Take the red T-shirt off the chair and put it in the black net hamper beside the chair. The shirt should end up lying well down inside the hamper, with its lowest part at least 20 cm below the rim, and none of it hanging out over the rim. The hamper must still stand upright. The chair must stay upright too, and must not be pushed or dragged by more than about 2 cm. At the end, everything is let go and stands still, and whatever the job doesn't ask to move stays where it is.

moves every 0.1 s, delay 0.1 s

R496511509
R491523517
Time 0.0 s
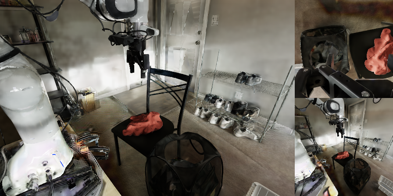C527 R487557414495600499442498581088e397456347

R490527521500499499500
R487533527
R487535529
R486537531501500499500
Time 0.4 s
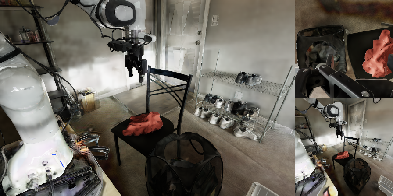C527 R484565420495600498440499580088e400455350

R490528524
R490528524
R489529526
R487533530
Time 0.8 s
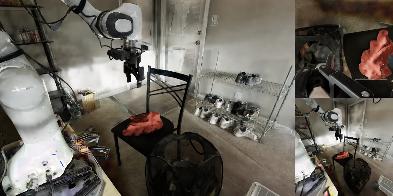C527 R480574426496600499439499579088e404455354

R489527524
R489529525501501500500
R489531526501500499500
R488535529
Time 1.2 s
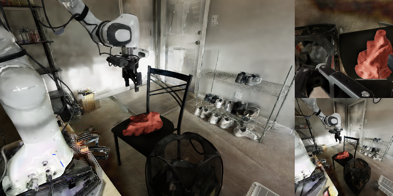C527 R477583433496600499438499579088e408455360

R489528524
R489529524
R489530526501501500500
R488534530501500499500
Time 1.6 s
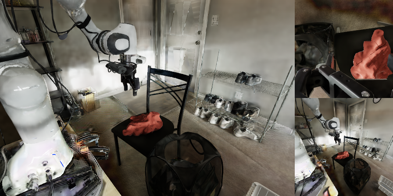C527 R473592439497600499437499578088e413457366

R491527525
R491529526
R493531528
R492535532500500499500
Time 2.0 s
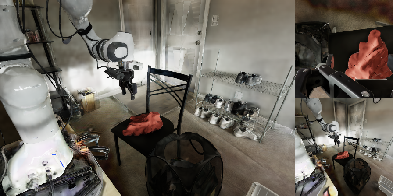C527 R469601446497600500437498578088e418459373

R495528526
R495531527500499498500
R495533528
R494537531500499498500
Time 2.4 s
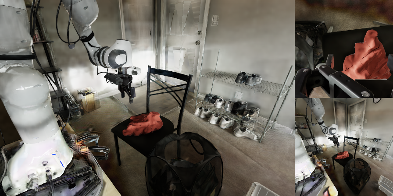C527 R465611453498600500436499577088e423463382

R495529526
R495532527500499499500
R495534528
R494538531500499498500
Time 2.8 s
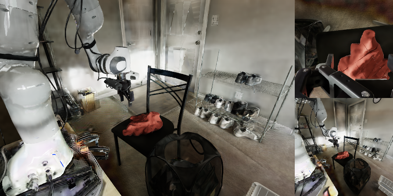C527 R463619458498600500435499576088e427467389

R496531525
R497534525
R498536525
R498541527
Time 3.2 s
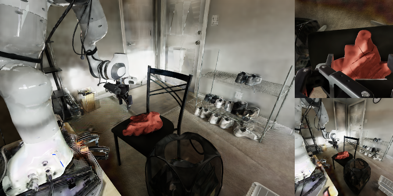C527 R459628464498600500434499575088e431473398

R500533523
R500536523
R501539523
R500543524
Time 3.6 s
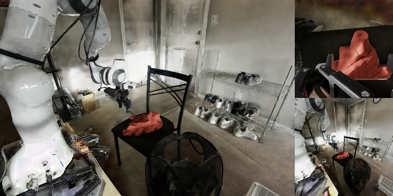C527 R456638469498600499434499575088e433480406

R501535520
R501538520
R502541519
R502542519
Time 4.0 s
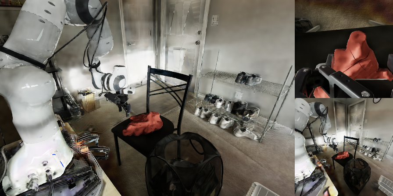C527 R454648473498600499434499575088e434489413

R503537517
R504534515
R506530512
R507526511
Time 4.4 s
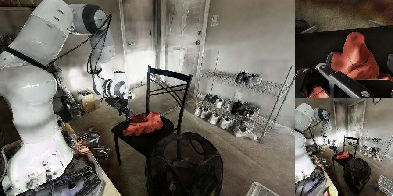C527 R453658475498600499434499575088e435497418

R507522509
R506519509
R506516508
R505514508
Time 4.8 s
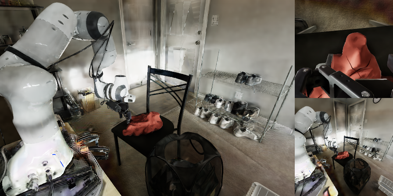C527 R453664476498600499434499575088e436502421

R505513507
R506512507
R506511507
R506508506
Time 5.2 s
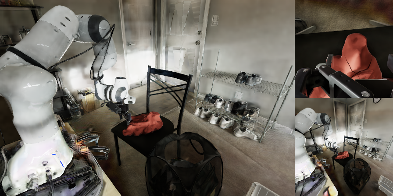C527 R453667476498600499434499575088e436504422

R506506506
R506504506
R505502506
R505502505
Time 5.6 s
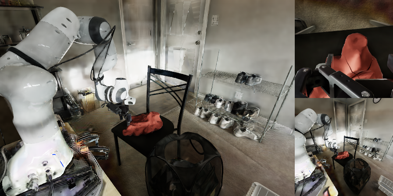C527 R453668477498600499434499575088e436505423

R505502505
R504502504
R503502503
R502501501
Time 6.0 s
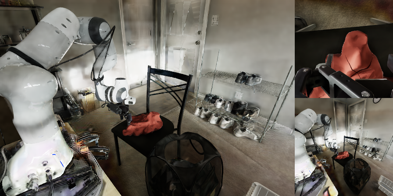C527 R454668478500600499434500575088e436506423

hold
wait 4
R500513503
R500526506
R500540508
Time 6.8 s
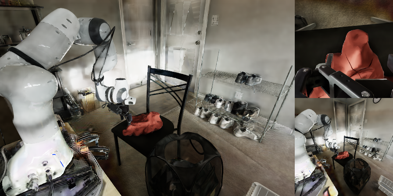C527 R455670478500600499434500575088e436509424

R500551508
R500543507
R501542506
R502538506
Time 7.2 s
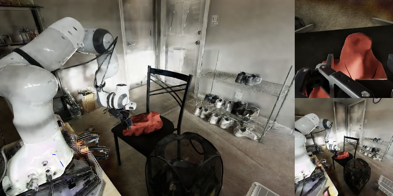C527 R454682479499600499434500575088e437518427

R503531506
R502528506
R502525505
R502522505
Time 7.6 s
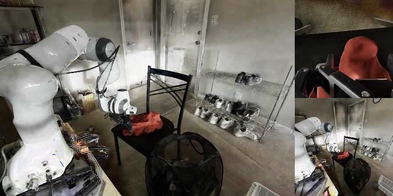C527 R454691479500600499434500575088e437527428

R502519504
R502513504
R501511503
R501510503
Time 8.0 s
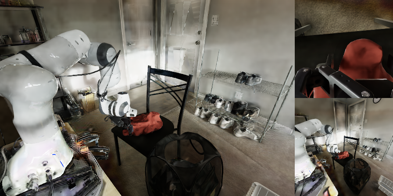C527 R454695480500600499434500575088e437531429

R501510503
R501511503
R501511502
R501509502501500500460
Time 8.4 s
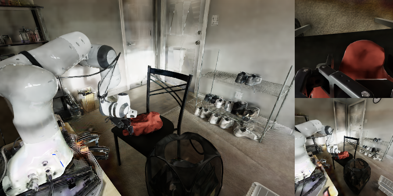C527 R454698480500600499434500575087e437534429

R501506502501500500460
R501504502501500500460
R501503501500500500460
R502503500500501500460
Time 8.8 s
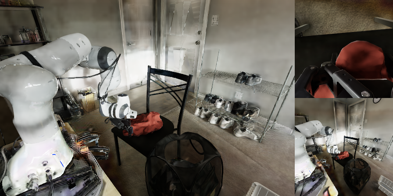C527 R454698480500600500434500575076e437535429

R502503500500501500460
R502503500500501500460
R501502500
R501502500
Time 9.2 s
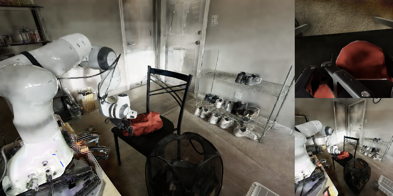C527 R454699480500600500434500575076e437535429

R501502500
R501502500
R502501500
R502501500
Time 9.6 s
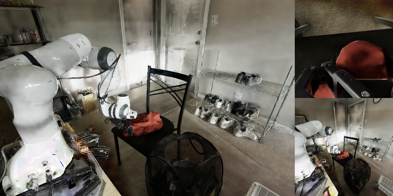C527 R454699480500600500435500576076e437535429

R502501500
R502501500
R501501500
R501501500
R501501500
R501501500
R501501500
R501501500
R501501500
R501501500
R501501500
R502490500
R502478500
R503460501
R504442502
R503422500
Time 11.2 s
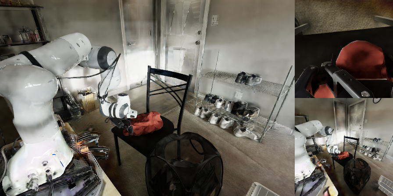C527 R456695482501600501435499576076e437531429

R500408496
R496424490497499502490
R494420486496499502490
R492417483496499502490
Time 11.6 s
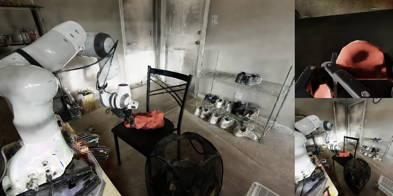C527 R459675486502600502435500576076e436515426

R491410481497499502490
R490426481497498503490
R490422479497498503490
R490419477498497510490
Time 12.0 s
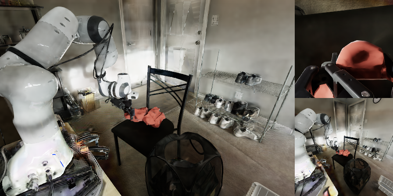C527 R460658487502600501436501577076e436502420

R491412477498495517490
R492428478499495516490
R497423477500494518490
R496421475500493519490
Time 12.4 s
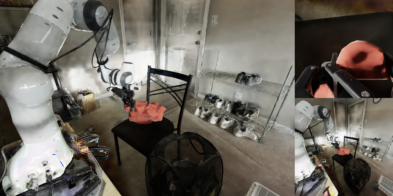C527 R462640485488599501436492576076e440489410

R492413475500492522490
R492430480500493516490
R494426482500493517490
R493424483500493518490
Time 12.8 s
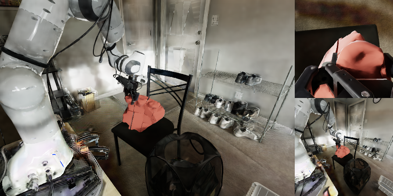C527 R464621480470595500436480574076e444481398

R494415484501492522490
R498409484501492523490
R497430487501494516490
R497432488501494516490
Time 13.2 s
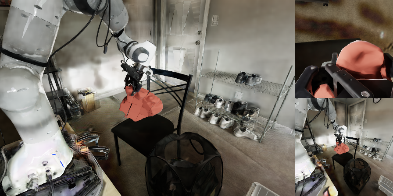C527 R466598477449586499440465572075e446477391

R492454490501494511490
R489468492501495507490
R489480493501496504490
R487486493500496502490
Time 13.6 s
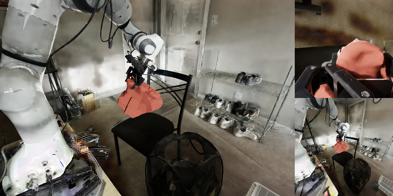C527 R467592476444583499441460570075e446477389

R488487493500496502490
R489487493500497502490
R492488494
R495490494
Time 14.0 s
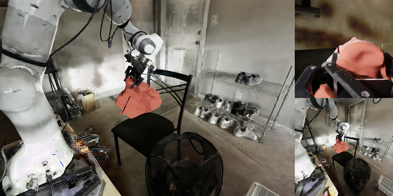C527 R464590476442581498440459569075e446476389

R497493495
R498497495
R498501496
R498503497
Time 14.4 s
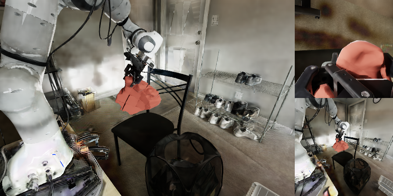C527 R464588475442582498440459568075e445475388

R499503499
R500502500
R501501502
R502501502
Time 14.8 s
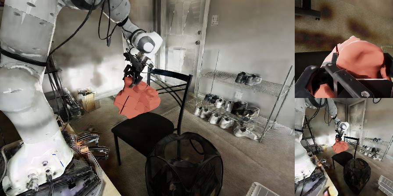C527 R463588474442581497440459569075e445475388

R502501502
R502501502
R502501502
hold
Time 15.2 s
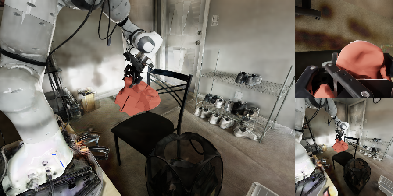C527 R464588475442582498440459569075e445475388

hold
hold
hold
hold
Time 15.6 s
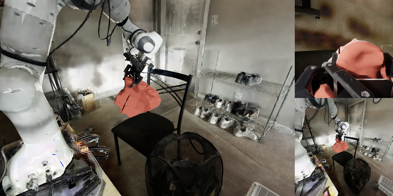C527 R464588475442582498440459569075e445475388

hold
hold
hold
hold
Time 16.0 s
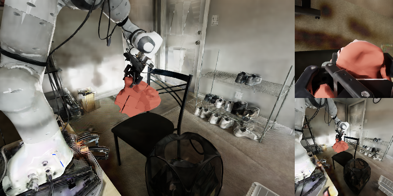C527 R464588475442582498440459569075e445475388

hold
hold
hold
hold
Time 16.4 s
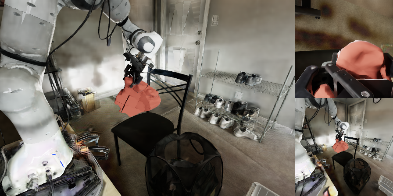C527 R464588475442582498440459569075e445475388

hold
hold
hold
hold
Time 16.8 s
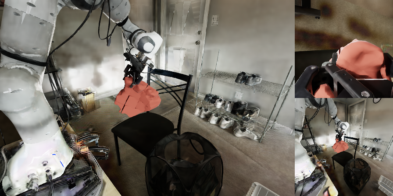C527 R464588475442582498440459569075e445475388

hold
hold
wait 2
R511500490
R521500479
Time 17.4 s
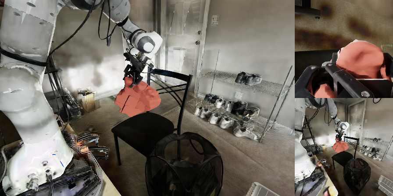C527 R464589475442582498440459569075e445475387

R523500477
R527498471
R529497466
R531496461
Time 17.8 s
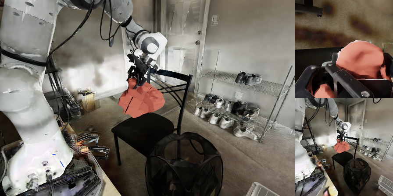C527 R473590468442582500441458569075e447475385

R524495466
R526494466498497500490
R527493465498497500490
R531492462498497500490
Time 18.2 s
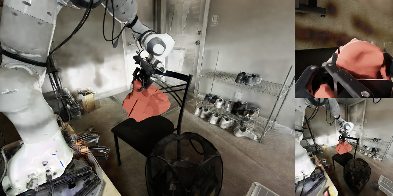C527 R480590460442582500441458569075e449475383

R526492467498498500490
R528492466
R529493465498498500490
R532493462498497500490
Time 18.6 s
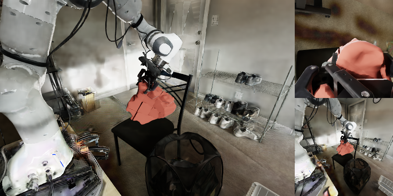C527 R489590451443582500441458569075e450475380

R527494468498497500490
R528494468498498501490
R529495467498498501490
R533496464498498501490
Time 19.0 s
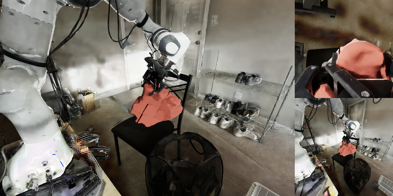C527 R497589442444583500440459569075e452475378

R528498470498498501490
R530499470498498502490
R531500469498497502490
R535501466498497502490
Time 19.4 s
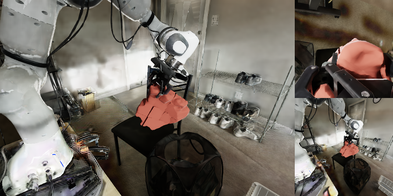C527 R505588434444583500440459569075e454476376

R530501471498498502490
R531503470498498502490
R532504469498498502490
R535506466498498502490
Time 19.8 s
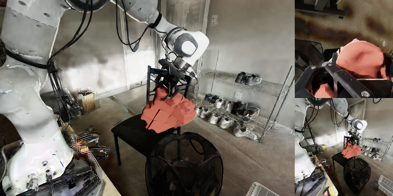C527 R514589425444583500440460569075e458479374

R530505471499498502490
R530510471499498502490
R531514470498498502490
R533518468498498502490
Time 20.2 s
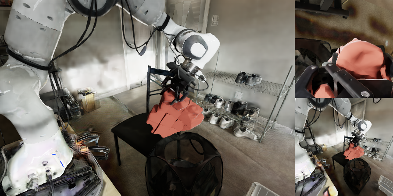C527 R523592416444583500440460569075e463484372

R528516473498498502490
R526522475499498503490
R524528477499498502490
R525534477498498502490
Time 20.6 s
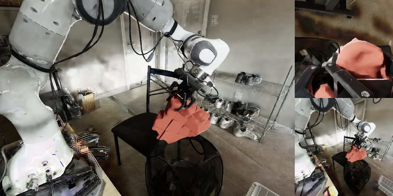C527 R529598410444583500440459569075e467489372

R521529481498498502490
R519535485
R516539488
R515545489
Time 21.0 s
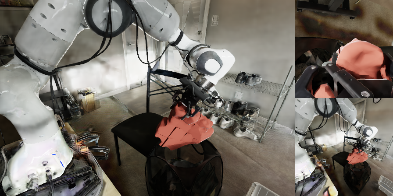C527 R533607406443582499440459569075e472496372

R513539491
R511541493
R510543494
R509547495
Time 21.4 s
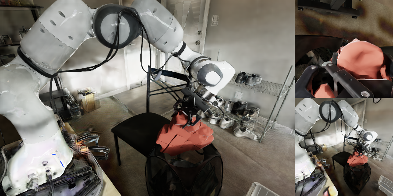C527 R534621405442582499440459569075e476504372

R508540495
R508542496
R508544496
R509548496
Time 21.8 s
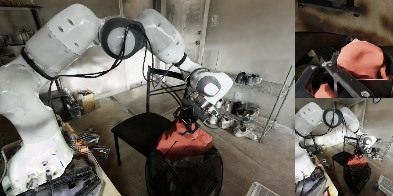C527 R534631405442582499440459569075e478510373

R508541496
R510545499
R514550503
R516556504500499497490
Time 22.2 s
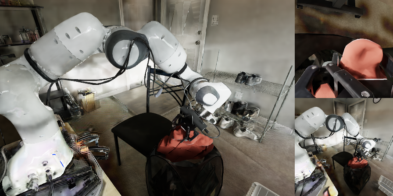C527 R533641403440580498441458569068e480518373

R517547504500499497460
R517550504500499496460
R518551504500499496460
R518551504500499496490
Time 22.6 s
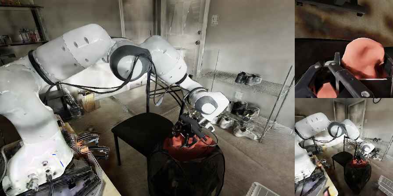C527 R534653404440580498441458569068e482528374

R518555504500499497490
R518558504500499497490
R516550504500499497490
R514548499500497496490
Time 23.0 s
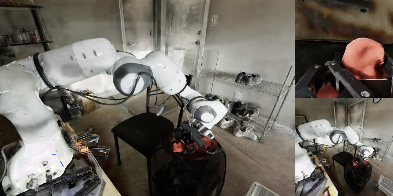C527 R534664404439579497442458569068e482541375

R519552500501496492490
R518546499501496492490
R518543498502494489490
R515537497501493488490
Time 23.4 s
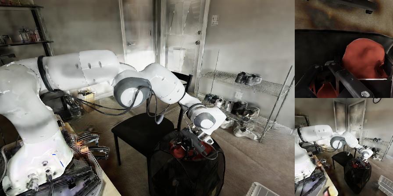C527 R536675402442582495438460567068e481550376

R514530497501492488490
R510524499501492490490
R505518500501493492490
R503514500501493493490
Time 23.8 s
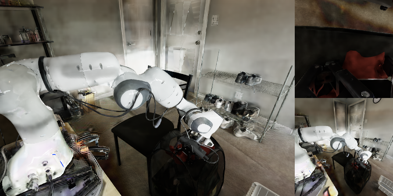C527 R540683399452587491429467562068e481551376

R502511500501494493490
R503507498500494493490
R502504497500494493490
R502501499501495494490
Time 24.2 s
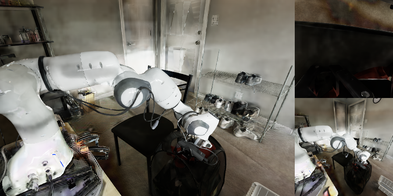C527 R540687398458590489424472558068e481550377

R501499501501496496490
R500497502501497497490
R502496503
R503496503
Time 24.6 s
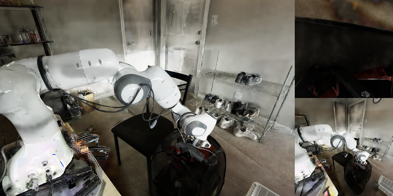C527 R540687397459590488422472556068e481548377

R504496503
R503496502
R502497502
R500499502
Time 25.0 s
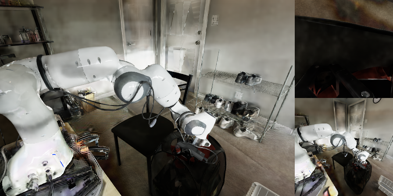C527 R541686398461591488421474555068e481546378

hold
R499501502
R500501502
R500501501
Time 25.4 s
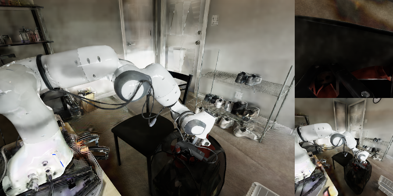C527 R540686398461591488421474555068e481545378

hold
hold
hold
hold
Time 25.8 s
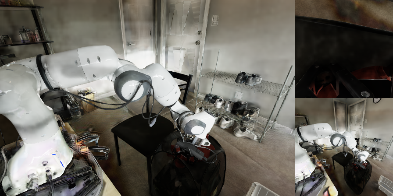C527 R540686398461591488421474556068e481545377

hold
hold
hold
hold
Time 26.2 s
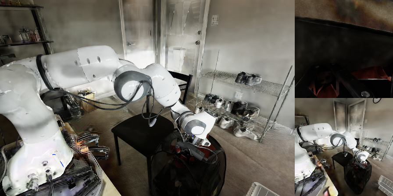C527 R540686398461591488421474556068e481545377

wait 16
R500494501500501501490
R500487501500502502490
R499478502500504504490
R498470502500505506490
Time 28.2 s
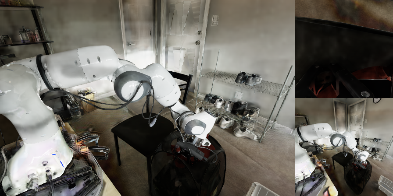C527 R541685398461591488422474557068e481545377

R496461503500506507490
R496455503501507508490
R495449503501508509490
R494446503502509509490
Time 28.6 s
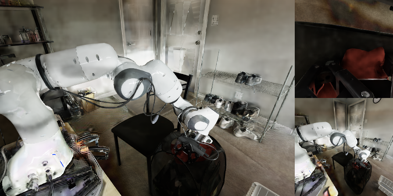C527 R540677399455589489426470560068e482541376

R493442503502509509490
R490438502501510510490
R486431500500510511490
R485424497500510512490
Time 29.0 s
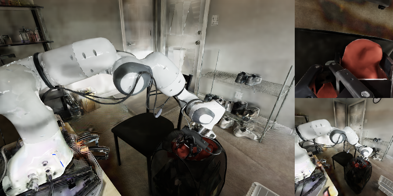C527 R541664402450586494432465564067e482535375

R485420496500508510490
R485418497501506507490
R483419499501504504490
R480420500501503503490
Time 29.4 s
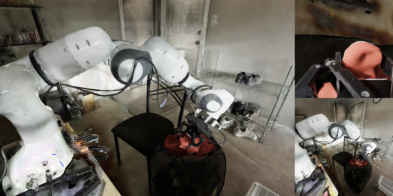C527 R542644401445583496437462568066e481524374

R477420500501502503490
R476421499501502503490
R475422497501502504490
R471422494501501505490
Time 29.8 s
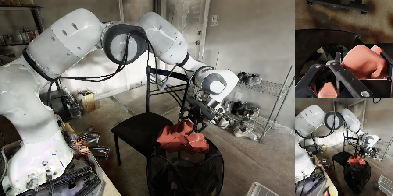C527 R543620403447585496437463568066e477508373

R469422493501501506490
R468421493501501506490
R468425494501501506490
R469429494501501506490
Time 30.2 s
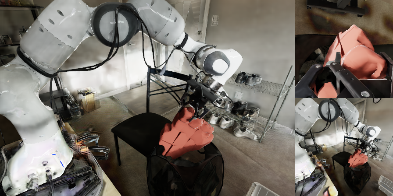C527 R541601403447584496437463569066e473498372

R471450495502501505490
R472470495502501505490
R473486495502501506490
R474494494502501507490
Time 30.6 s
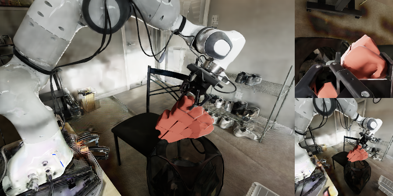C527 R540590403447585496437464569065e470492371

R475496494502500506490
R477495495502500506490
R480494495501500505490
R484495496501499504490
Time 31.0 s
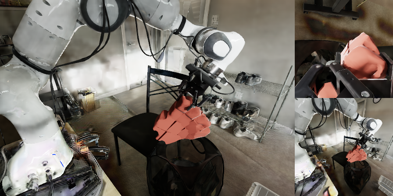C527 R537589402444583498439461569065e469491370

R489497497
R494500498
R498502499
R501503499
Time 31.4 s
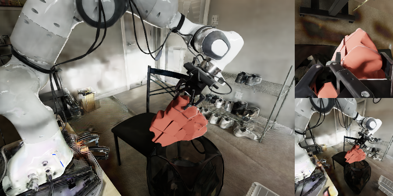C527 R534588402442582498440459568065e468489370

R502502500
R503502500
R503502500
R503502500
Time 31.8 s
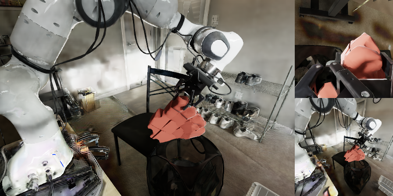C527 R533588402442581498439459568065e468489370

R503502500
R503501500
R503501500
R503501501
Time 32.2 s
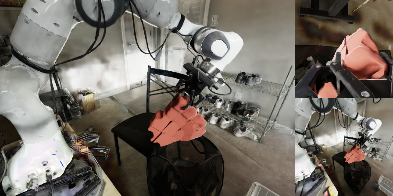C527 R533588401442581498439459568065e468489370

R503501501
R503501501
R503501501
R503501501
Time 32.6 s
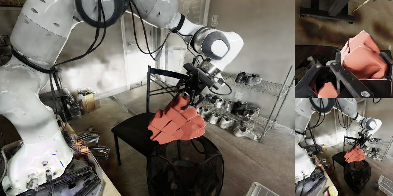C527 R534588401442582498439459568065e468489370

R502501501
R502501501
R501502501
R501502501
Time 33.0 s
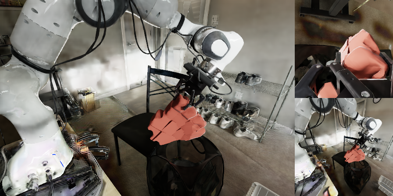C527 R534588402443582498439459568065e468489370

hold
hold
hold
hold
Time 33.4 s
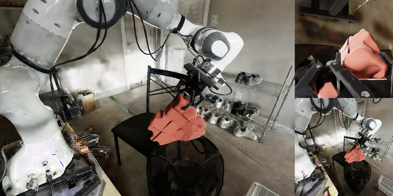C527 R534589402442582497439459568065e468489370

hold
hold
hold
hold
hold
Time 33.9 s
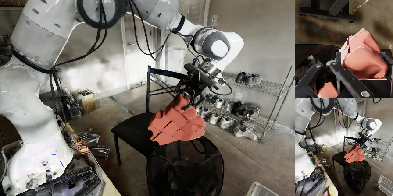C527 R534589402443582497439459568065e468490370

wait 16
R508501503
R517502507
R526512510
R532522513
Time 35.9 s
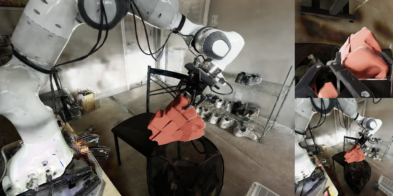C527 R537588403443582498439459568065e470493371

R530537511
R526547510
R520542506
R515543504
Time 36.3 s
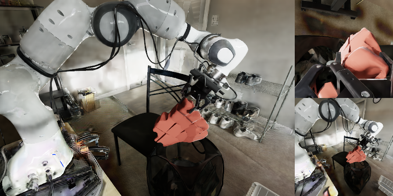C527 R543599406442582498439458567065e475503373

R512544502
R510539501
R510543501
R510547501
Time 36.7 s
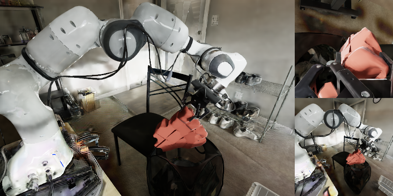C527 R544612406441581498440458568064e479513374

R510543500
R509546500
R509548499
R509544499
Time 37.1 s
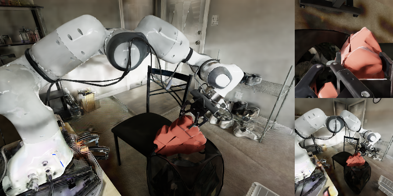C527 R544623407441581498441458568064e481519375

R509547499
R509549499
R509545499
R510548499499498496490
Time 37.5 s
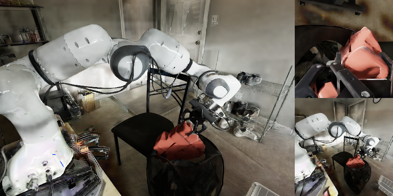C527 R544635407441580499441458569064e482528375

R511550500499497496490
R511545499499496495490
R511548499499495494490e498544505
R512550499499495494490
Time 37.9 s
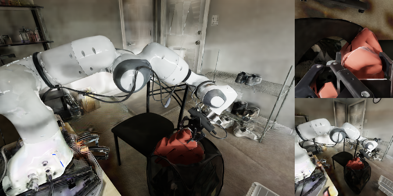C527 R544647408442582498439459568064e482538376

R511545499499495494490
R512548499499495493490
R513551499499494492490
R513544499499494493490
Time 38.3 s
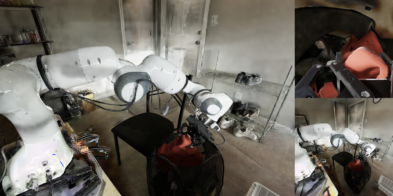C527 R545660408445584495435461566064e480549378

R513547498499493491490
R513550496499492490490e483555502
R512538495499494492490
R511537489499494492490
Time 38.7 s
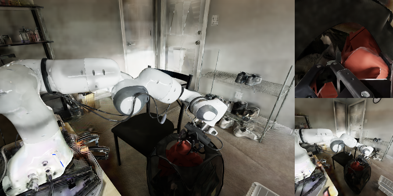C527 R546671409450586492429465561064e478560379

R512536486499495491490
R512533485499495492490
R511532483499495491490
R510530484499495491490e506484499
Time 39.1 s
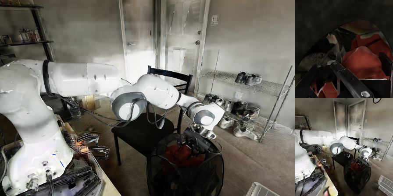C527 R547678406454588490425468558064e476565379

R510527485499495491490e508477500
R507522487499496492490e510472500
R503515486499498494490
R501509488500498496490
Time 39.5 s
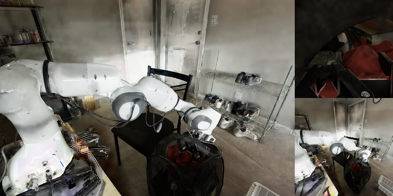C527 R549686404461591487420474554063e476564379

R501506489500499497490
R501506488500499497490
R501508488499499497490
R501508489499499497490
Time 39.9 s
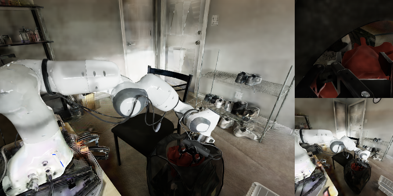C527 R549687402463592487419475552063e477561379

R501506490499500497490
R501504492
R502502492
R502501493
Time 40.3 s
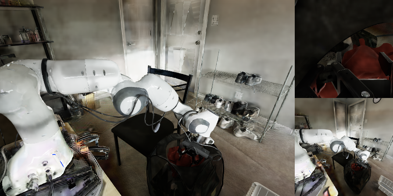C527 R549688402464592486418476552063e478560379

R502502493
R501502494
R500502495
R499501496
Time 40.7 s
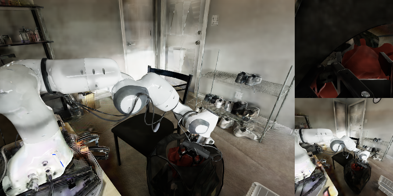C527 R549689400465593486417477551063e478558378

R500500498
hold
hold
hold
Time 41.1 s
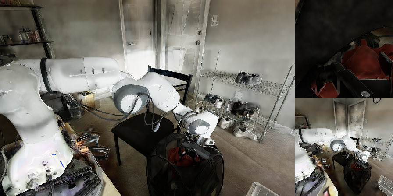C527 R549689400465593486418477553063e479557378

hold
hold
R500500500500500500525
R500500500500499500525
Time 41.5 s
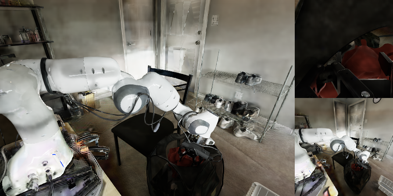C527 R549689400465593486418477553063e479557378

R500500500500499500525
R499500502501499501518
R498501502501498501508
R498501502
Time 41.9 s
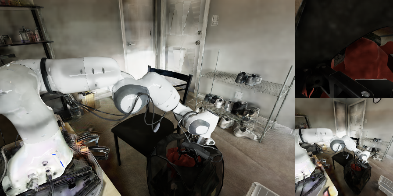C527 R550689399466593486419478554088e479557378

R498501502
R498501502
R498501502
R498501502
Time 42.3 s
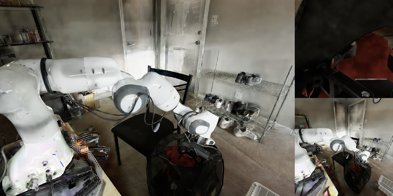C527 R550689399466593486418478553088e479557378

R498501501
hold
R503490502
R507479504
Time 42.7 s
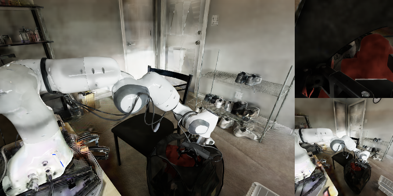C527 R549688400466593486418478552088e479556378

R514463506
R518449508
R518435509
R516427508
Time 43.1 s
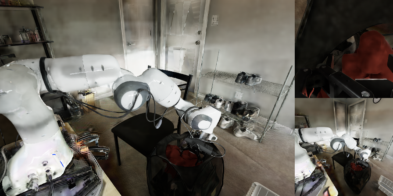C527 R554678401466593486417478552088e480551379

R510422506500497497500
R502421503500494495500
R494420499499492493500
R488419495498491492500
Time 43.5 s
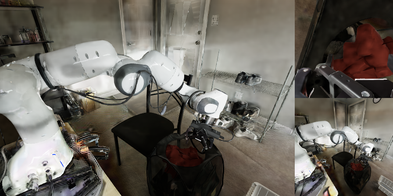C527 R562654405473595486414482548088e480531380

R485420491498490492500
R483421488498490492500
R482444487498493494500
R483467487498496496500
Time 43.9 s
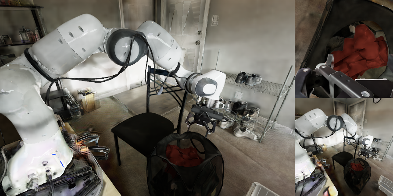C527 R561633406480597484409488541088e477512380

R484487488498498497500
R488499490498498498500
R492502492498498498500
R495500494498498498500
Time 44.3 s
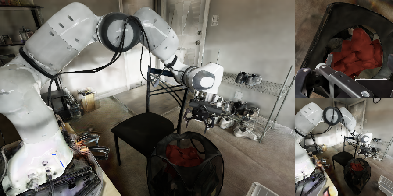C527 R559632404481597483409489540088e475506379

R496497495
R496497497
R496498498
R498500499
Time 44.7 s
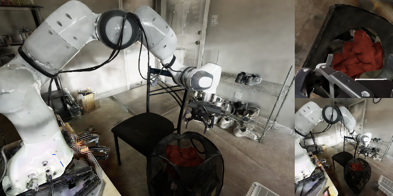C527 R558631403482597481408491539088e474504380

hold
hold
R501502500
R501501501
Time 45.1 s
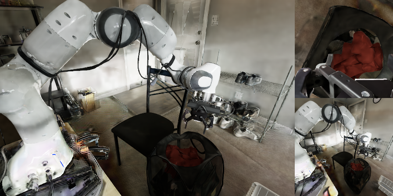C527 R557631403482597481408491539088e474503380

R502501501
R502501501
R502501501
R502501501
R502501501
R502501501
R502501501
R502501501
R502501501
R502501501
R501501501
R501502501
R501502500
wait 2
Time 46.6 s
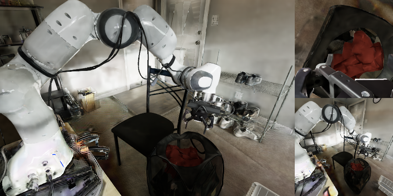C527 R558631403482597481408491539088e474504380

done
